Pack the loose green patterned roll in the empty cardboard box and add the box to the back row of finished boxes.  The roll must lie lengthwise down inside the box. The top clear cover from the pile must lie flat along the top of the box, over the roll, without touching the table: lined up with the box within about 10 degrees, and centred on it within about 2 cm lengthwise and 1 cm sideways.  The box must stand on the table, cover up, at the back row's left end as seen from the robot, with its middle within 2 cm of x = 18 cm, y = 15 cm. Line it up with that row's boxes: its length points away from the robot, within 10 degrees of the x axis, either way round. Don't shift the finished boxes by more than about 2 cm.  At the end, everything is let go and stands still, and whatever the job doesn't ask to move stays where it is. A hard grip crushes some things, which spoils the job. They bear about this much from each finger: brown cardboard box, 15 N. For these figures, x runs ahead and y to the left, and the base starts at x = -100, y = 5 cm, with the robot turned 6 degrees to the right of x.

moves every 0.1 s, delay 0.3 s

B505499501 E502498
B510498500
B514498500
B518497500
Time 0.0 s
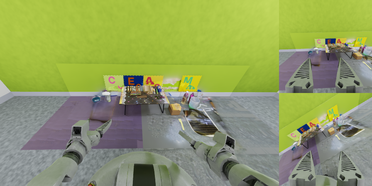C535 R572630328500563578587539469119e541591193 L443615346500535594600501500119e436582182 E500536

B520496499
B521495499
B522495499
B522495500
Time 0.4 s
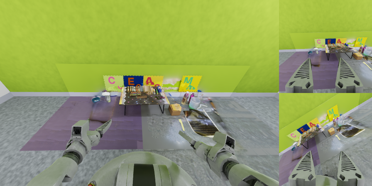C535 R575629327500563578586539468119e542590192 L445614346500535594600501499119e437581181 E500536

B522495500
B522495500
B522495500
B522494499
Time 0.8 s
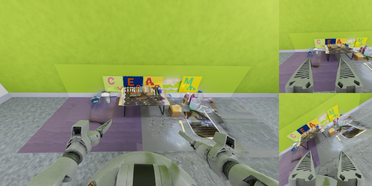C535 R575628327500563578586539468119e542588192 L445613346500535594600501499119e437580181 E500536

B522494499
B522494500
B522495500
B522495500
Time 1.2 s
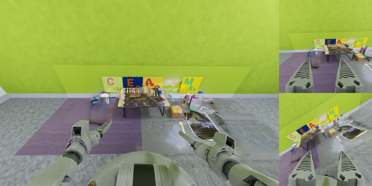C534 R573626327501563578586539467119e538586192 L444611348502535594600501498119e433578184 E500536

B521495499
B521495499
B521495499
B522495499
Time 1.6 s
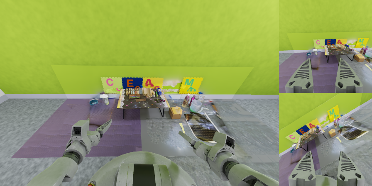C534 R572626329499563578587539469119e541586193 L443611347499535594600501500119e436577182 E500536

B522495500
B522495499
B522495499
B522494499
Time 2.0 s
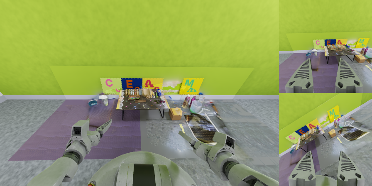C535 R576631329501563578586539468119e542591194 L446616349501535594600501499119e437583185 E500536

B522494500
B522494499
B522495499
B522495499
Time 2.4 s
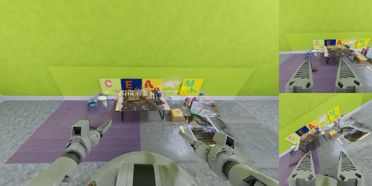C534 R575631328500563578587539469119e543592193 L445616347500535594600501500119e438583183 E500536

B521495499
B521495500
B521495499
B522495499
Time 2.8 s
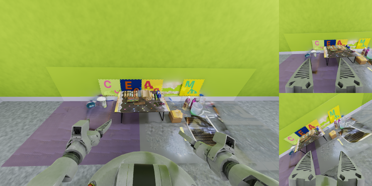C535 R575629326500563578587539469119e542589191 L445614345500535594600501499119e437581180 E500536

B522495499
B522495499
B522494500
B522494500
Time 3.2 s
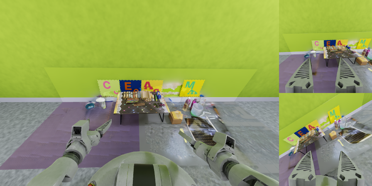C535 R573631327500563578586539468119e540592192 L444616346500535594600501499119e435583181 E500536

B522494499
B522495499
B522495499
B522495499
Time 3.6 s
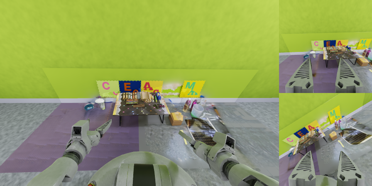C533 R568629329501563578586539468119e535589194 L439614349501535594600501499119e429580184 E500536

B522495499
B522495499
B521495500
B521495500
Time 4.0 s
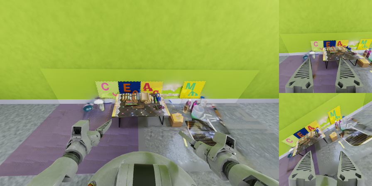C535 R572631327500563578587539469119e541591192 L443616345500535594600501500119e436583181 E500536

B521495499
B522494499
B522494499
B522494499
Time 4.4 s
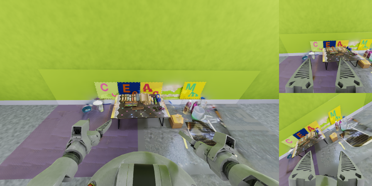C535 R574629329500563578587539469119e542589194 L445614348500535594600501500119e437580183 E500536

B522495499
B522495499
B522495499
B522495500
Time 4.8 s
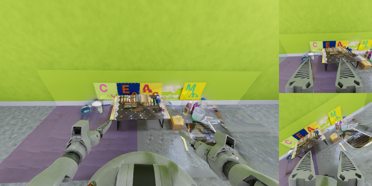C534 R577624329500563578587539469119e545585194 L448609348500535594600501499119e440576183 E500536

B522495500
B522495499
B522495499
B521495499
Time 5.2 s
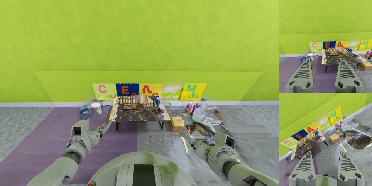C535 R571633327501563578586539468119e537593192 L441618347501535594600501498119e432584183 E500536

B521494499
B521494500
B521494500
B522495499
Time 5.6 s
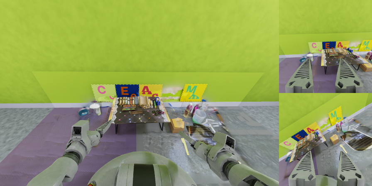C534 R575628327500563578586539468119e542589192 L445613346501535594600501499119e437580182 E500536

B522495499
B522495499
B522495499
B522495499
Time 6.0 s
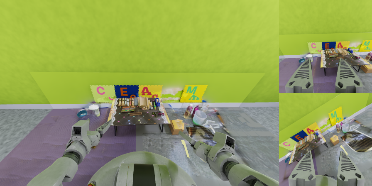C535 R574629327500563578586539468119e541589192 L445614346500535594600501499119e436580182 E500536

B522495499
B522495500
B522495500
B522495499
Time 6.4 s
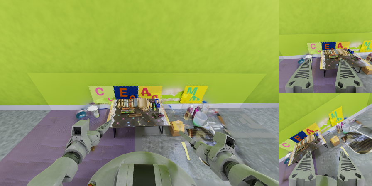C535 R575631326500563578587539469119e542591191 L445616344500535594600501500119e437583180 E500536

B522495499
B522494499
B521494499
B521494499
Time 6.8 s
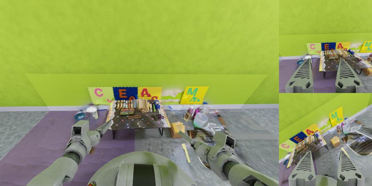C534 R573630327500563578587539469119e542590192 L444615345500535594600501500119e436582181 E500536

B521495500
B522495500
B522495499
B522495499
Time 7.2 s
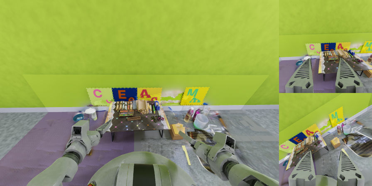C535 R575628328500563578586539468119e543588193 L446613347500535594600501499119e438579183 E500536

B522495499
B522495499
B522495499
B522495499
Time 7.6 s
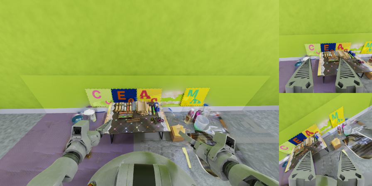C535 R573630327500563578586539468119e540590192 L443615346500535594600501499119e435581182 E500536

B522495500
B522494500
B521494499
B521494499
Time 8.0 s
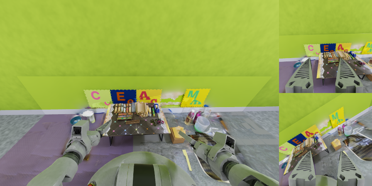C535 R573630327500563578586539468119e540590192 L444615347501535594600501499119e435582182 E500536

B522495499
B522495499
B522495499
B522495500
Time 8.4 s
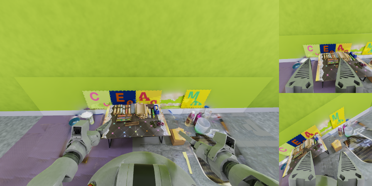C535 R575634325500563578586539468119e542595190 L445619344500535594600501499119e437586180 E500536

B522495500
B522495499
B522495499
B522495499
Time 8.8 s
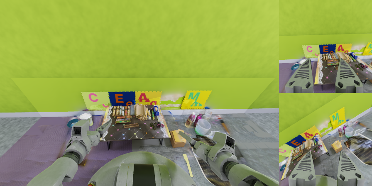C535 R570632325500563578586539468119e536592190 L440617344501535594600501499119e431583180 E500536

B521495499
B521494500
B521494500
B522494499
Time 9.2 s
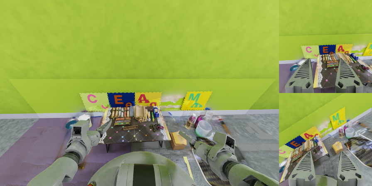C534 R574629328500563578586539468119e541589193 L445614348501535594600501499119e436581183 E500536

B522495499
B522495499
B522495499
B522495499
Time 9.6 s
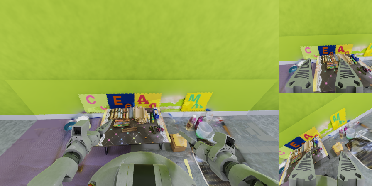C535 R573629326500563578586539468119e540590191 L444615345500535594600501499119e435581180 E500536

B522495500
B522495499
B522495499
B522495499
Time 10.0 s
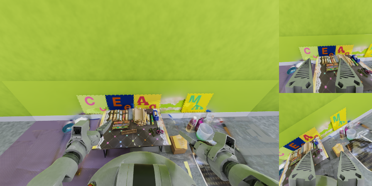C535 R574630327500563578586539468119e542590192 L445615346500535594600501499119e436582181 E500536

B521495499
B517495500
B512496500
B507497500
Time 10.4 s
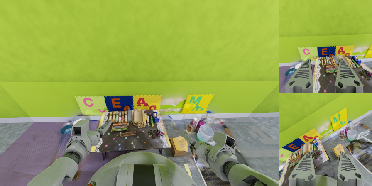C535 R576627327500563578586539468119e544588192 L447612346500535594600501499119e439579181 E500536

hold
hold
hold
hold
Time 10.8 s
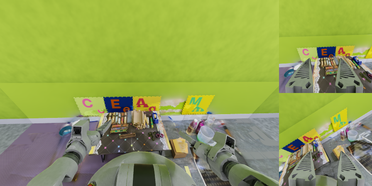C534 R575633327500563578587539469119e544593192 L446618345500535594600501500119e439585181 E500536

L505502502
L509504504498500500500
L525512510495500500487
L540516517493500500487
L550519523492499500481
L552522525491499501488
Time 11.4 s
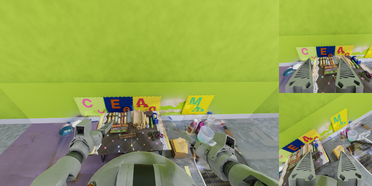C534 R575633327500563578587539469119e544593192 L450620346500537593600500500115e439588184 E500536

L553522527490499500481
L554521528490499500487
L555520528491499500481
L555521528491499499488
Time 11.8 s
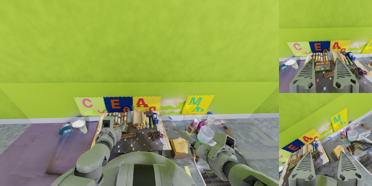C534 R575633327500563578587539469119e544593192 L474632354500551586600500500084e449603205 E500536

L557522528490499499481
L558522528490499499487
L559522527490499499481e539491554
L559523527490500499488e520493562
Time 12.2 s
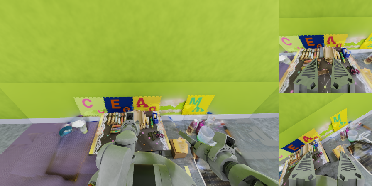C534 R575633327500563578587539469119e544593192 L494641362499562579600500501060e464609225 E500536

L557525528490500499476
L552525531490500500483
L541527531491500500493
L527529531492499501500
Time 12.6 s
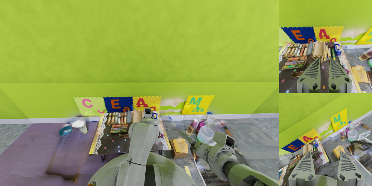C534 R575633327500563578587539469119e544593192 L521654372500575566600499501026e478605250 E500536

L513526524494499501500
L503520519497500501500
L502512510
L501506505499500499500
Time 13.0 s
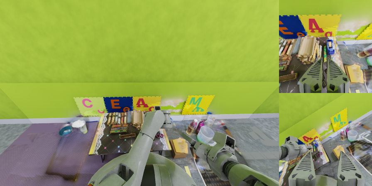C534 R575633327500563578587539469119e544593192 L534667382499583556600500502018e478600272 E500536

L500502502
hold
hold
hold
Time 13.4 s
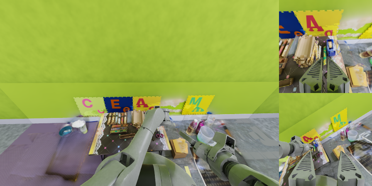C534 R575633327500563578587539469119e544593192 L534670384499584555600500502018e477597278 E500536

hold
hold
hold
hold
L499503503
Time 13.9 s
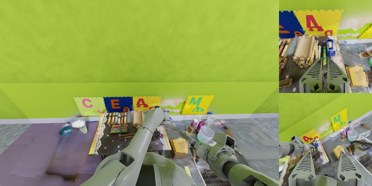C534 R575633327500563578587539469119e544593192 L534670384500584555600499502018e477597279 E500536

L499506506
L498513510
L497519513
L495520510
L494517507
L496513503e493495511
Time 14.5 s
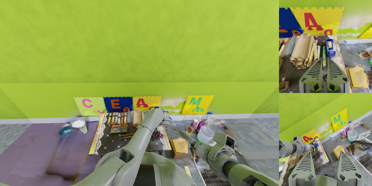C534 R575633327500563578587539469119e544593192 L535675387501584554600498501018e476596281 E500536

L497509502e493496510
L493505503
L496502501
L499500500500499501495
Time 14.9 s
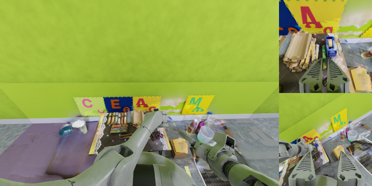C534 R575633327500563578587539469119e544593192 L535681388501584554600498501018e475594285 E500536

L499500500500499501495
L501499500500500500494
L500499500500500500495
L500500500500500500495
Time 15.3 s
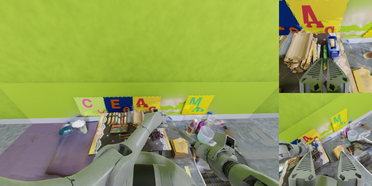C534 R575633327500563578587539469119e544593192 L533682389499584555600499502013e474594286 E500536

L500501499500500500495
L500501499500500500495
L500500499500500500495
L500500500500500500507
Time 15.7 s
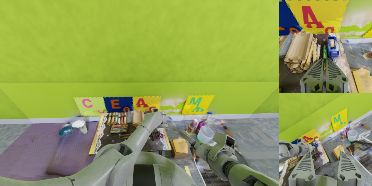C534 R575633327500563578587539469119e544593192 L533682389499584555600499502008e474594286 E500536

hold
hold
hold
L500494500
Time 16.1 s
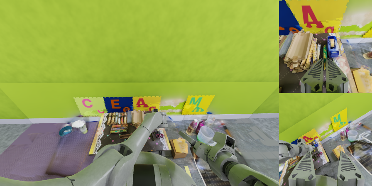C534 R575633327500563578587539469119e544593192 L534682389499584555600499502008e474594286 E500536

L500489500
L495471498500503500500
L491456494500506500500
L470465486500517500500
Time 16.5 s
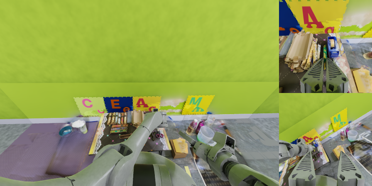C534 R575633327500563578587539469119e544593192 L533681389499584555600500502008e473594285 E500536

L454480477500527500500
L438494473500530502500
L435499474501530503500
L434501475501530503500
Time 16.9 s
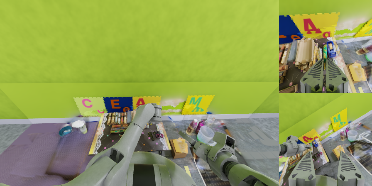C534 R575633327500563578587539469119e544593192 L528667385511584554599497484008e463598281 E500536

L428501478501531503500e377433510
L426501479502531503500e390413506
L422499480502532503500e410408498
L417498481503533503500e433416490
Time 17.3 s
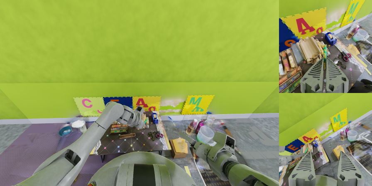C534 R575633327500563578587539469119e544593192 L509666373533584544583497444008e426594281 E500536

L421498478502535502500e453431486
L427500477502533502500e470451487
L434502478501530502500e483468490
L457506488501518502500
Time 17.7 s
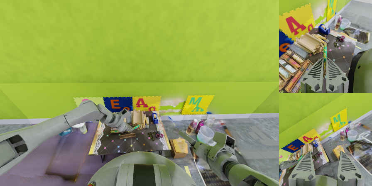C534 R575633327500563578587539469119e544593192 L488668364548583528554498416008e397568282 E500536

L480510496501510501500
L494510497500505500500
L500505500
L501502501
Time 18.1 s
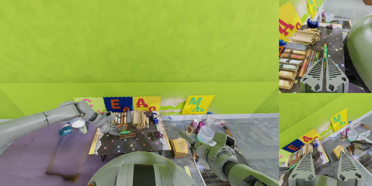C534 R575633327500563578587539469119e544593192 L467670357553584511522499403008e390557279 E500536

hold
hold
hold
hold
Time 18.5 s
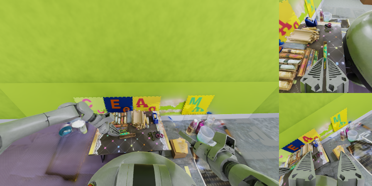C534 R575633327500563578587539469119e544593192 L466672357554584510520499402008e391558280 E500536

hold
hold
L503501500
L506501501
L512503503
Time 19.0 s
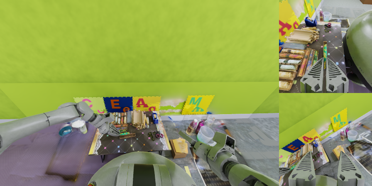C534 R575633327500563578587539469119e544593192 L466672357554584510520499402008e391558280 E500536

L518505505
L520506505
L518506506
L511508505
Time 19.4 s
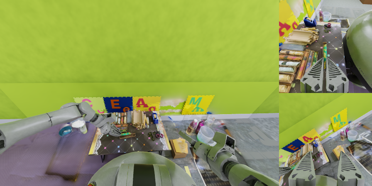C534 R575633327500563578587539469119e544593192 L470673357554584509519499402008e392559282 E500536

L507509503
L502508502
L501506501
L500504501
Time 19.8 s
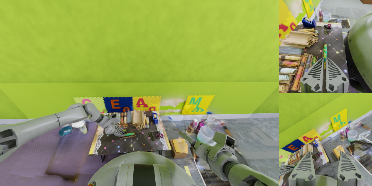C534 R575633327500563578587539469119e544593192 L476676358554584509519499402008e395563284 E500536

L500502501
hold
hold
hold
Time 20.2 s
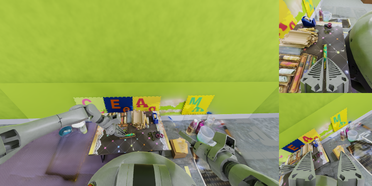C534 R575633327500563578587539469119e544593192 L476678358554584509519499402008e396564285 E500536

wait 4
L500500500501501500527
L500500500501501500527
L499500499500500500516
hold
hold
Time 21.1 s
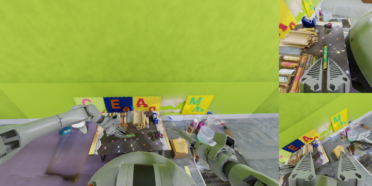C534 R575633327500563578587539469119e544593192 L476678358554584510519500402025e396564285 E500536

hold
hold
hold
hold
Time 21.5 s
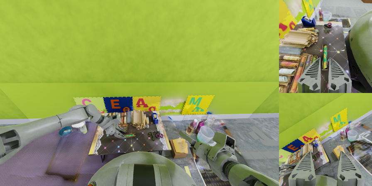C534 R575633327500563578587539469119e544593192 L476678358554584510519500402034e396564285 E500536

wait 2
L503500501
L504500501
L510500502
L514500504
L516501504
L514502505
L509505504
L505507503
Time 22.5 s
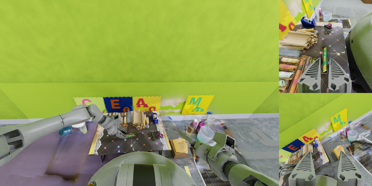C534 R575633327500563578587539469119e544593192 L480678359554584510519499402034e397565286 E500536

L501507502
L500505501
L500503501
L500502500
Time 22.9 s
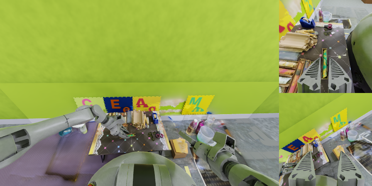C534 R575633327500563578587539469119e544593192 L483680360554584510519499402034e399567287 E500536

L500502501500501500495
L500502501500501500495
L500500500500501500495
L500499500500501500495
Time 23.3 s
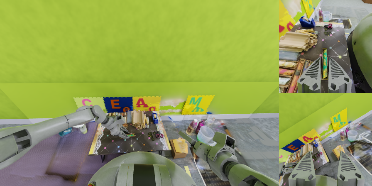C534 R575633327500563578587539469119e544593192 L483681360554584510519499402033e400567288 E500536

L500500500500500500495
hold
hold
hold
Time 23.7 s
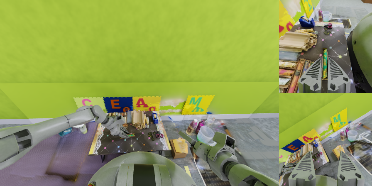C534 R575633327500563578587539469119e544593192 L483681360554584509518499402025e400567288 E500536

hold
L500496500
L500492500
L500477501
L501464500
L500469500
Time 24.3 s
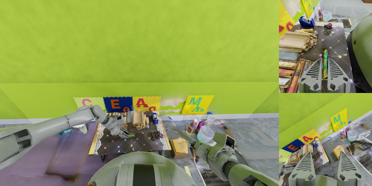C534 R575633327500563578587539469119e544593192 L483680360554584510519499402024e399566288 E500536

L499480499
L500490499
L501494500
L502497499
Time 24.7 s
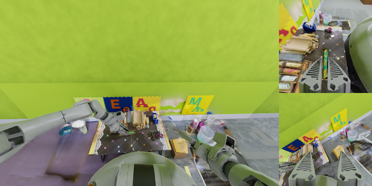C534 R575633327500563578587539469119e544593192 L483670360554584510519500402024e397563287 E500536

L502497499
L502498499
L502498499
L501498499
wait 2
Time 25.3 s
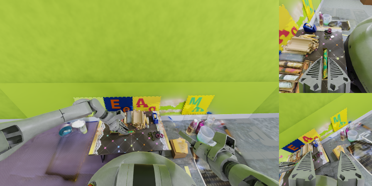C534 R575633327500563578587539469119e544593192 L483669360554584510519499402024e396562287 E500536

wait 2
L497500502500499500500
L495500504500497500500
L482500512500487501500
L471501519500479501500
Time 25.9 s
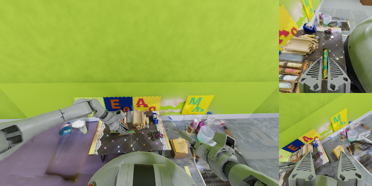C534 R575633327500563578587539469119e544593192 L483669360554584510519499402024e396562286 E500536

L459503523500473501500
L452505526499468501500
L448507526499466501500
L449508524498466501500
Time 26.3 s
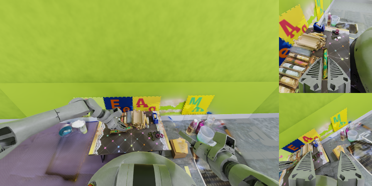C534 R575633327500563578587539469119e544593192 L474666369550583525544500410024e393561282 E500536

L450508524498466501500
L451508524498466501500e511532489
L453509524498466500500e517538493
L459514520497467499500
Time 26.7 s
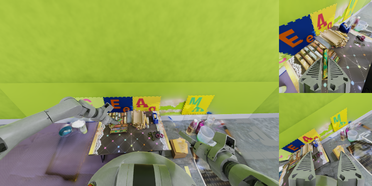C534 R575633327500563578587539469119e544593192 L456665382535583544578500438024e392564276 E500536

L462513521498469499500
L465511523499470499500
L476519517499478499500
L486526513499485499500
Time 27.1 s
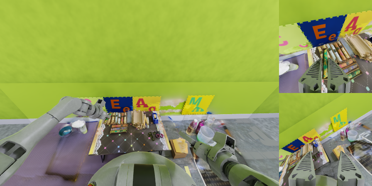C534 R575633327500563578587539469119e544593192 L432666396507583555599500487024e399577276 E500536

L491527508500492500500
L496526503
L499520500
L498515499
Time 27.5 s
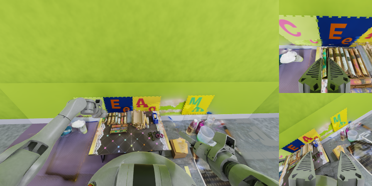C534 R575633327500563578587539469119e544593192 L425674402496584554600499510024e406584279 E500536

L498509499
L498505499
L498503500500500501507
L498503499500500501507
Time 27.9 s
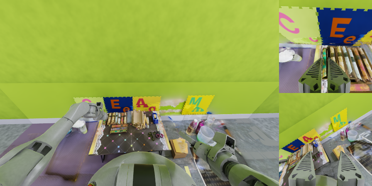C534 R575633327500563578587539469119e544593192 L425680402495584554599499511024e408585280 E500536

L498502500500500501505
hold
hold
hold
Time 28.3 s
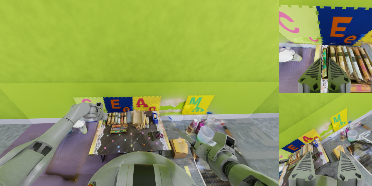C534 R575633327500563578587539469119e544593192 L425681402495584554599499511030e408585280 E500536

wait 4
L500497500
L500494500
L500480500
L501469499
L522467499501500500500
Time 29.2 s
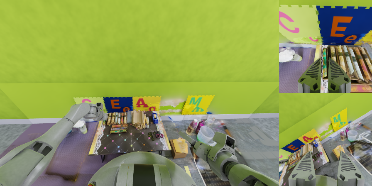C534 R575633327500563578587539469119e544593192 L424680402494584555599500511030e408585280 E500536

L544469499502500500500
L567482499503501499500
L574493500504502500500
L577500499504501499500
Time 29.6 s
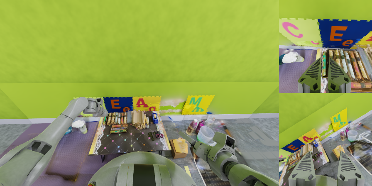C534 R575633327500563578587539469119e544593192 L428669403493583556599500512030e409586279 E500536

L573500500504500499500
L567501500504500499500
L561500501504500500500e544518499
L545501500e539515497
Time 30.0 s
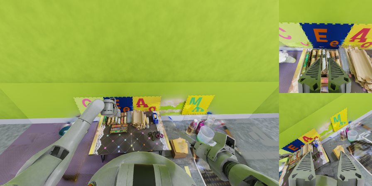C534 R575633327500563578587539469119e544593192 L460666402493580560599500511030e424595280 E500536

L541504496501501498500
L523503497
L510502499
L502501499e511504496
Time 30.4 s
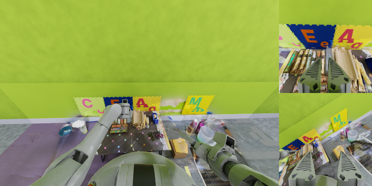C534 R575633327500563578587539469119e544593192 L479666402493577564599500510030e436600280 E500536

Le509504495
L505502497
L502500498
hold
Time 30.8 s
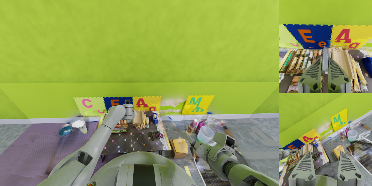C534 R575633327500563578587539469119e544593192 L481666403493576564599500511030e440601279 E500536

hold
hold
hold
hold
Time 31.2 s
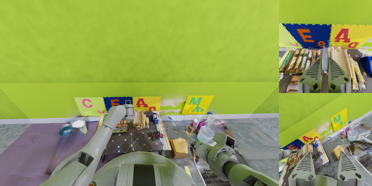C534 R575633327500563578587539469119e544593192 L482667402494576564599500510030e441602279 E500536

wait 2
L500502503
L500503506500502500500
L499507514500505500500
L496510520500506500500e494491513
L492511523501505501500e494490514
L495513521501506501500
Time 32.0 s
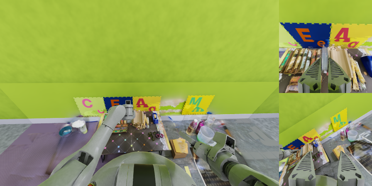C534 R575633327500563578587539469119e544593192 L482668403496577564600499508030e440601280 E500536

L494513518501505501500
L491513515501503501500
L494513509
L495512505
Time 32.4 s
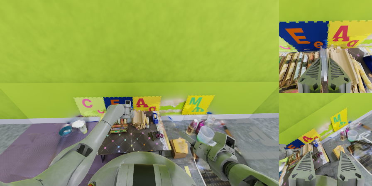C534 R575633327500563578587539469119e544593192 L481675411502577564600499499030e437597286 E500536

L498508503
L498505503
L499502503
L499501502
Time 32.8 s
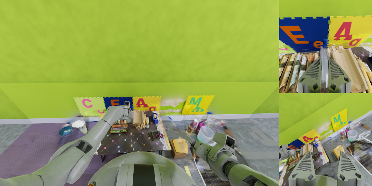C534 R575633327500563578587539469119e544593192 L480680412502577564600499498030e437595288 E500536

hold
hold
L500499501500500501495
L500499501500500501495
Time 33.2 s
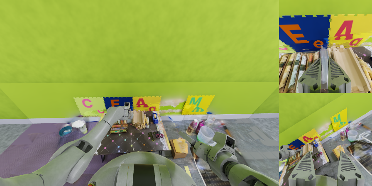C534 R575633327500563578587539469119e544593192 L480680413502577564600499498030e437595288 E500536

L499499501500500500495
L498500500500500500495
L499500500500500500495
L499500500500500500495
hold
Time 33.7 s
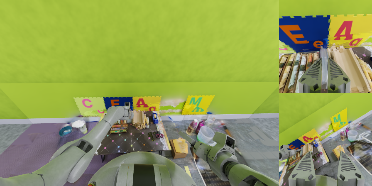C534 R575633327500563578587539469119e544593192 L480680413502577564600499498024e437595288 E500536

hold
L500500500500500500509
hold
hold
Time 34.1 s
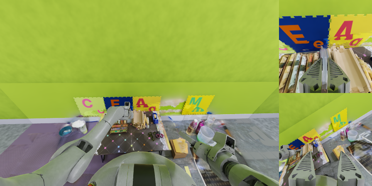C534 R575633327500563578587539469119e544593192 L480680413502577564600499498021e437595288 E500536

hold
L500494500
L500488500
L488474499
L476464496500498500500
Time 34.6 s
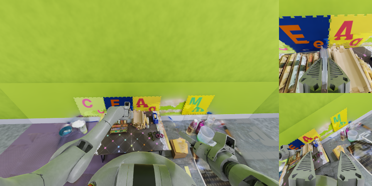C534 R575633327500563578587539469119e544593192 L480680413502577564600499498022e436595288 E500536

L452472493500496500500
L439486489500496500500
L430496487500496501500
L433499487500496500500
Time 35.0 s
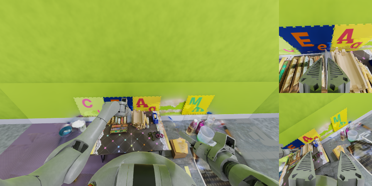C534 R575633327500563578587539469119e544593192 L470668413500576565600499501022e430595285 E500536

L436502488499496500500
L439503488499496500500
L449507490500497500500
L457511492500498500500
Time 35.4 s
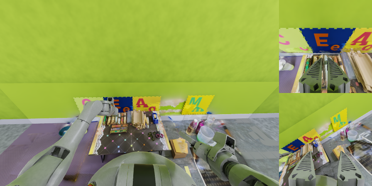C534 R575633327500563578587539469119e544593192 L442667409496576564600500507022e418594278 E500536

L475520495
L489524498
L500521499
L500514500
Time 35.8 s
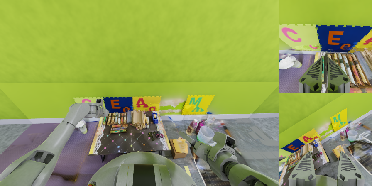C534 R575633327500563578587539469119e544593192 L426670407494576564599499510022e411592274 E500536

L501507501
L502503501
L502500501
L502500501
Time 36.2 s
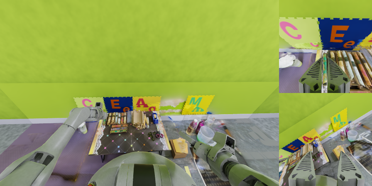C534 R575633327500563578587539469119e544593192 L424677406494577564599500510022e411591273 E500536

L502499501
L502499501
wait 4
L500500500500500500514
L500500500500500500513
L500500500500499500507
hold
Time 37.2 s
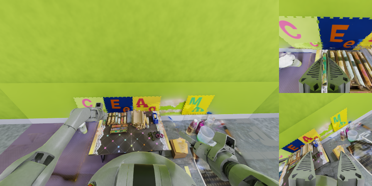C534 R575633327500563578587539469119e544593192 L425678406494577564599500510027e411592273 E500536

hold
hold
L499495500
L499492500
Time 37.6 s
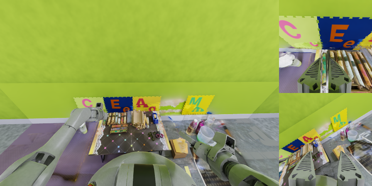C534 R575633327500563578587539469119e544593192 L425678406493577564599500511033e412592274 E500536

L502477495
L502464490
L504461476500501500537
L506464464500501500537
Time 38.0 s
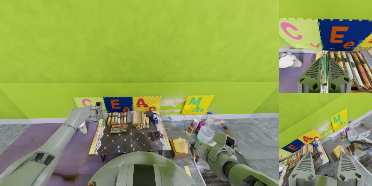C534 R575633327500563578587539469119e544593192 L424673406493576564599499512033e411592272 E500536

L507476464499501500520
L509485471
L507493482e492497490
L505498491e488491495
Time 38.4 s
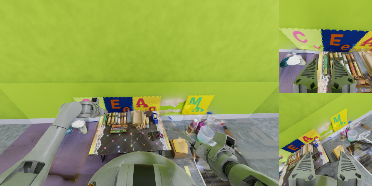C534 R575633327500563578587539469119e544593192 L424657396493576565599499512069e408594265 E500536

L496499497
L498499499
L502501499
L502501499
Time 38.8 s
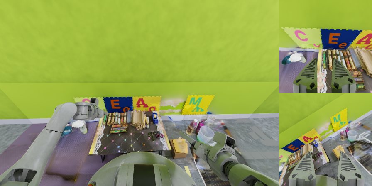C534 R575633327500563578587539469119e544593192 L426655392493576564599499511069e407594261 E500536

L502500499
hold
hold
hold
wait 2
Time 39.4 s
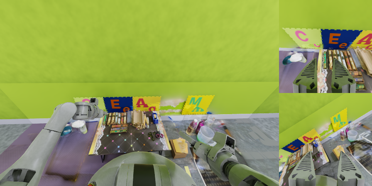C534 R575633327500563578587539469119e544593192 L426655392493576564599499511069e406593261 E500536

hold
hold
hold
hold
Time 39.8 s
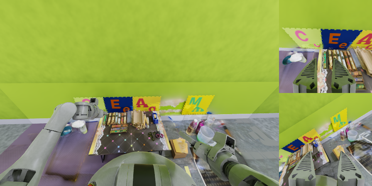C534 R575633327500563578587539469119e544593192 L426655392493576564599499511069e406593261 E500536

hold
hold
hold
hold
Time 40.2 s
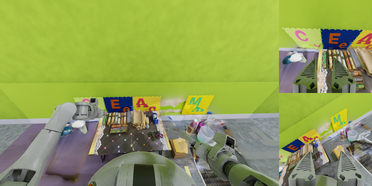C534 R575633327500563578587539469119e544593192 L426655392493576564599499511069e406593261 E500536

hold
hold
hold
hold
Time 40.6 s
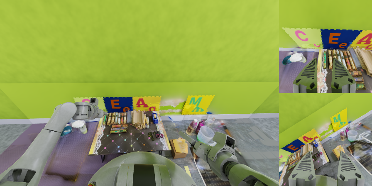C534 R575633327500563578587539469119e544593192 L426655392493576564599499511069e406593261 E500536

done
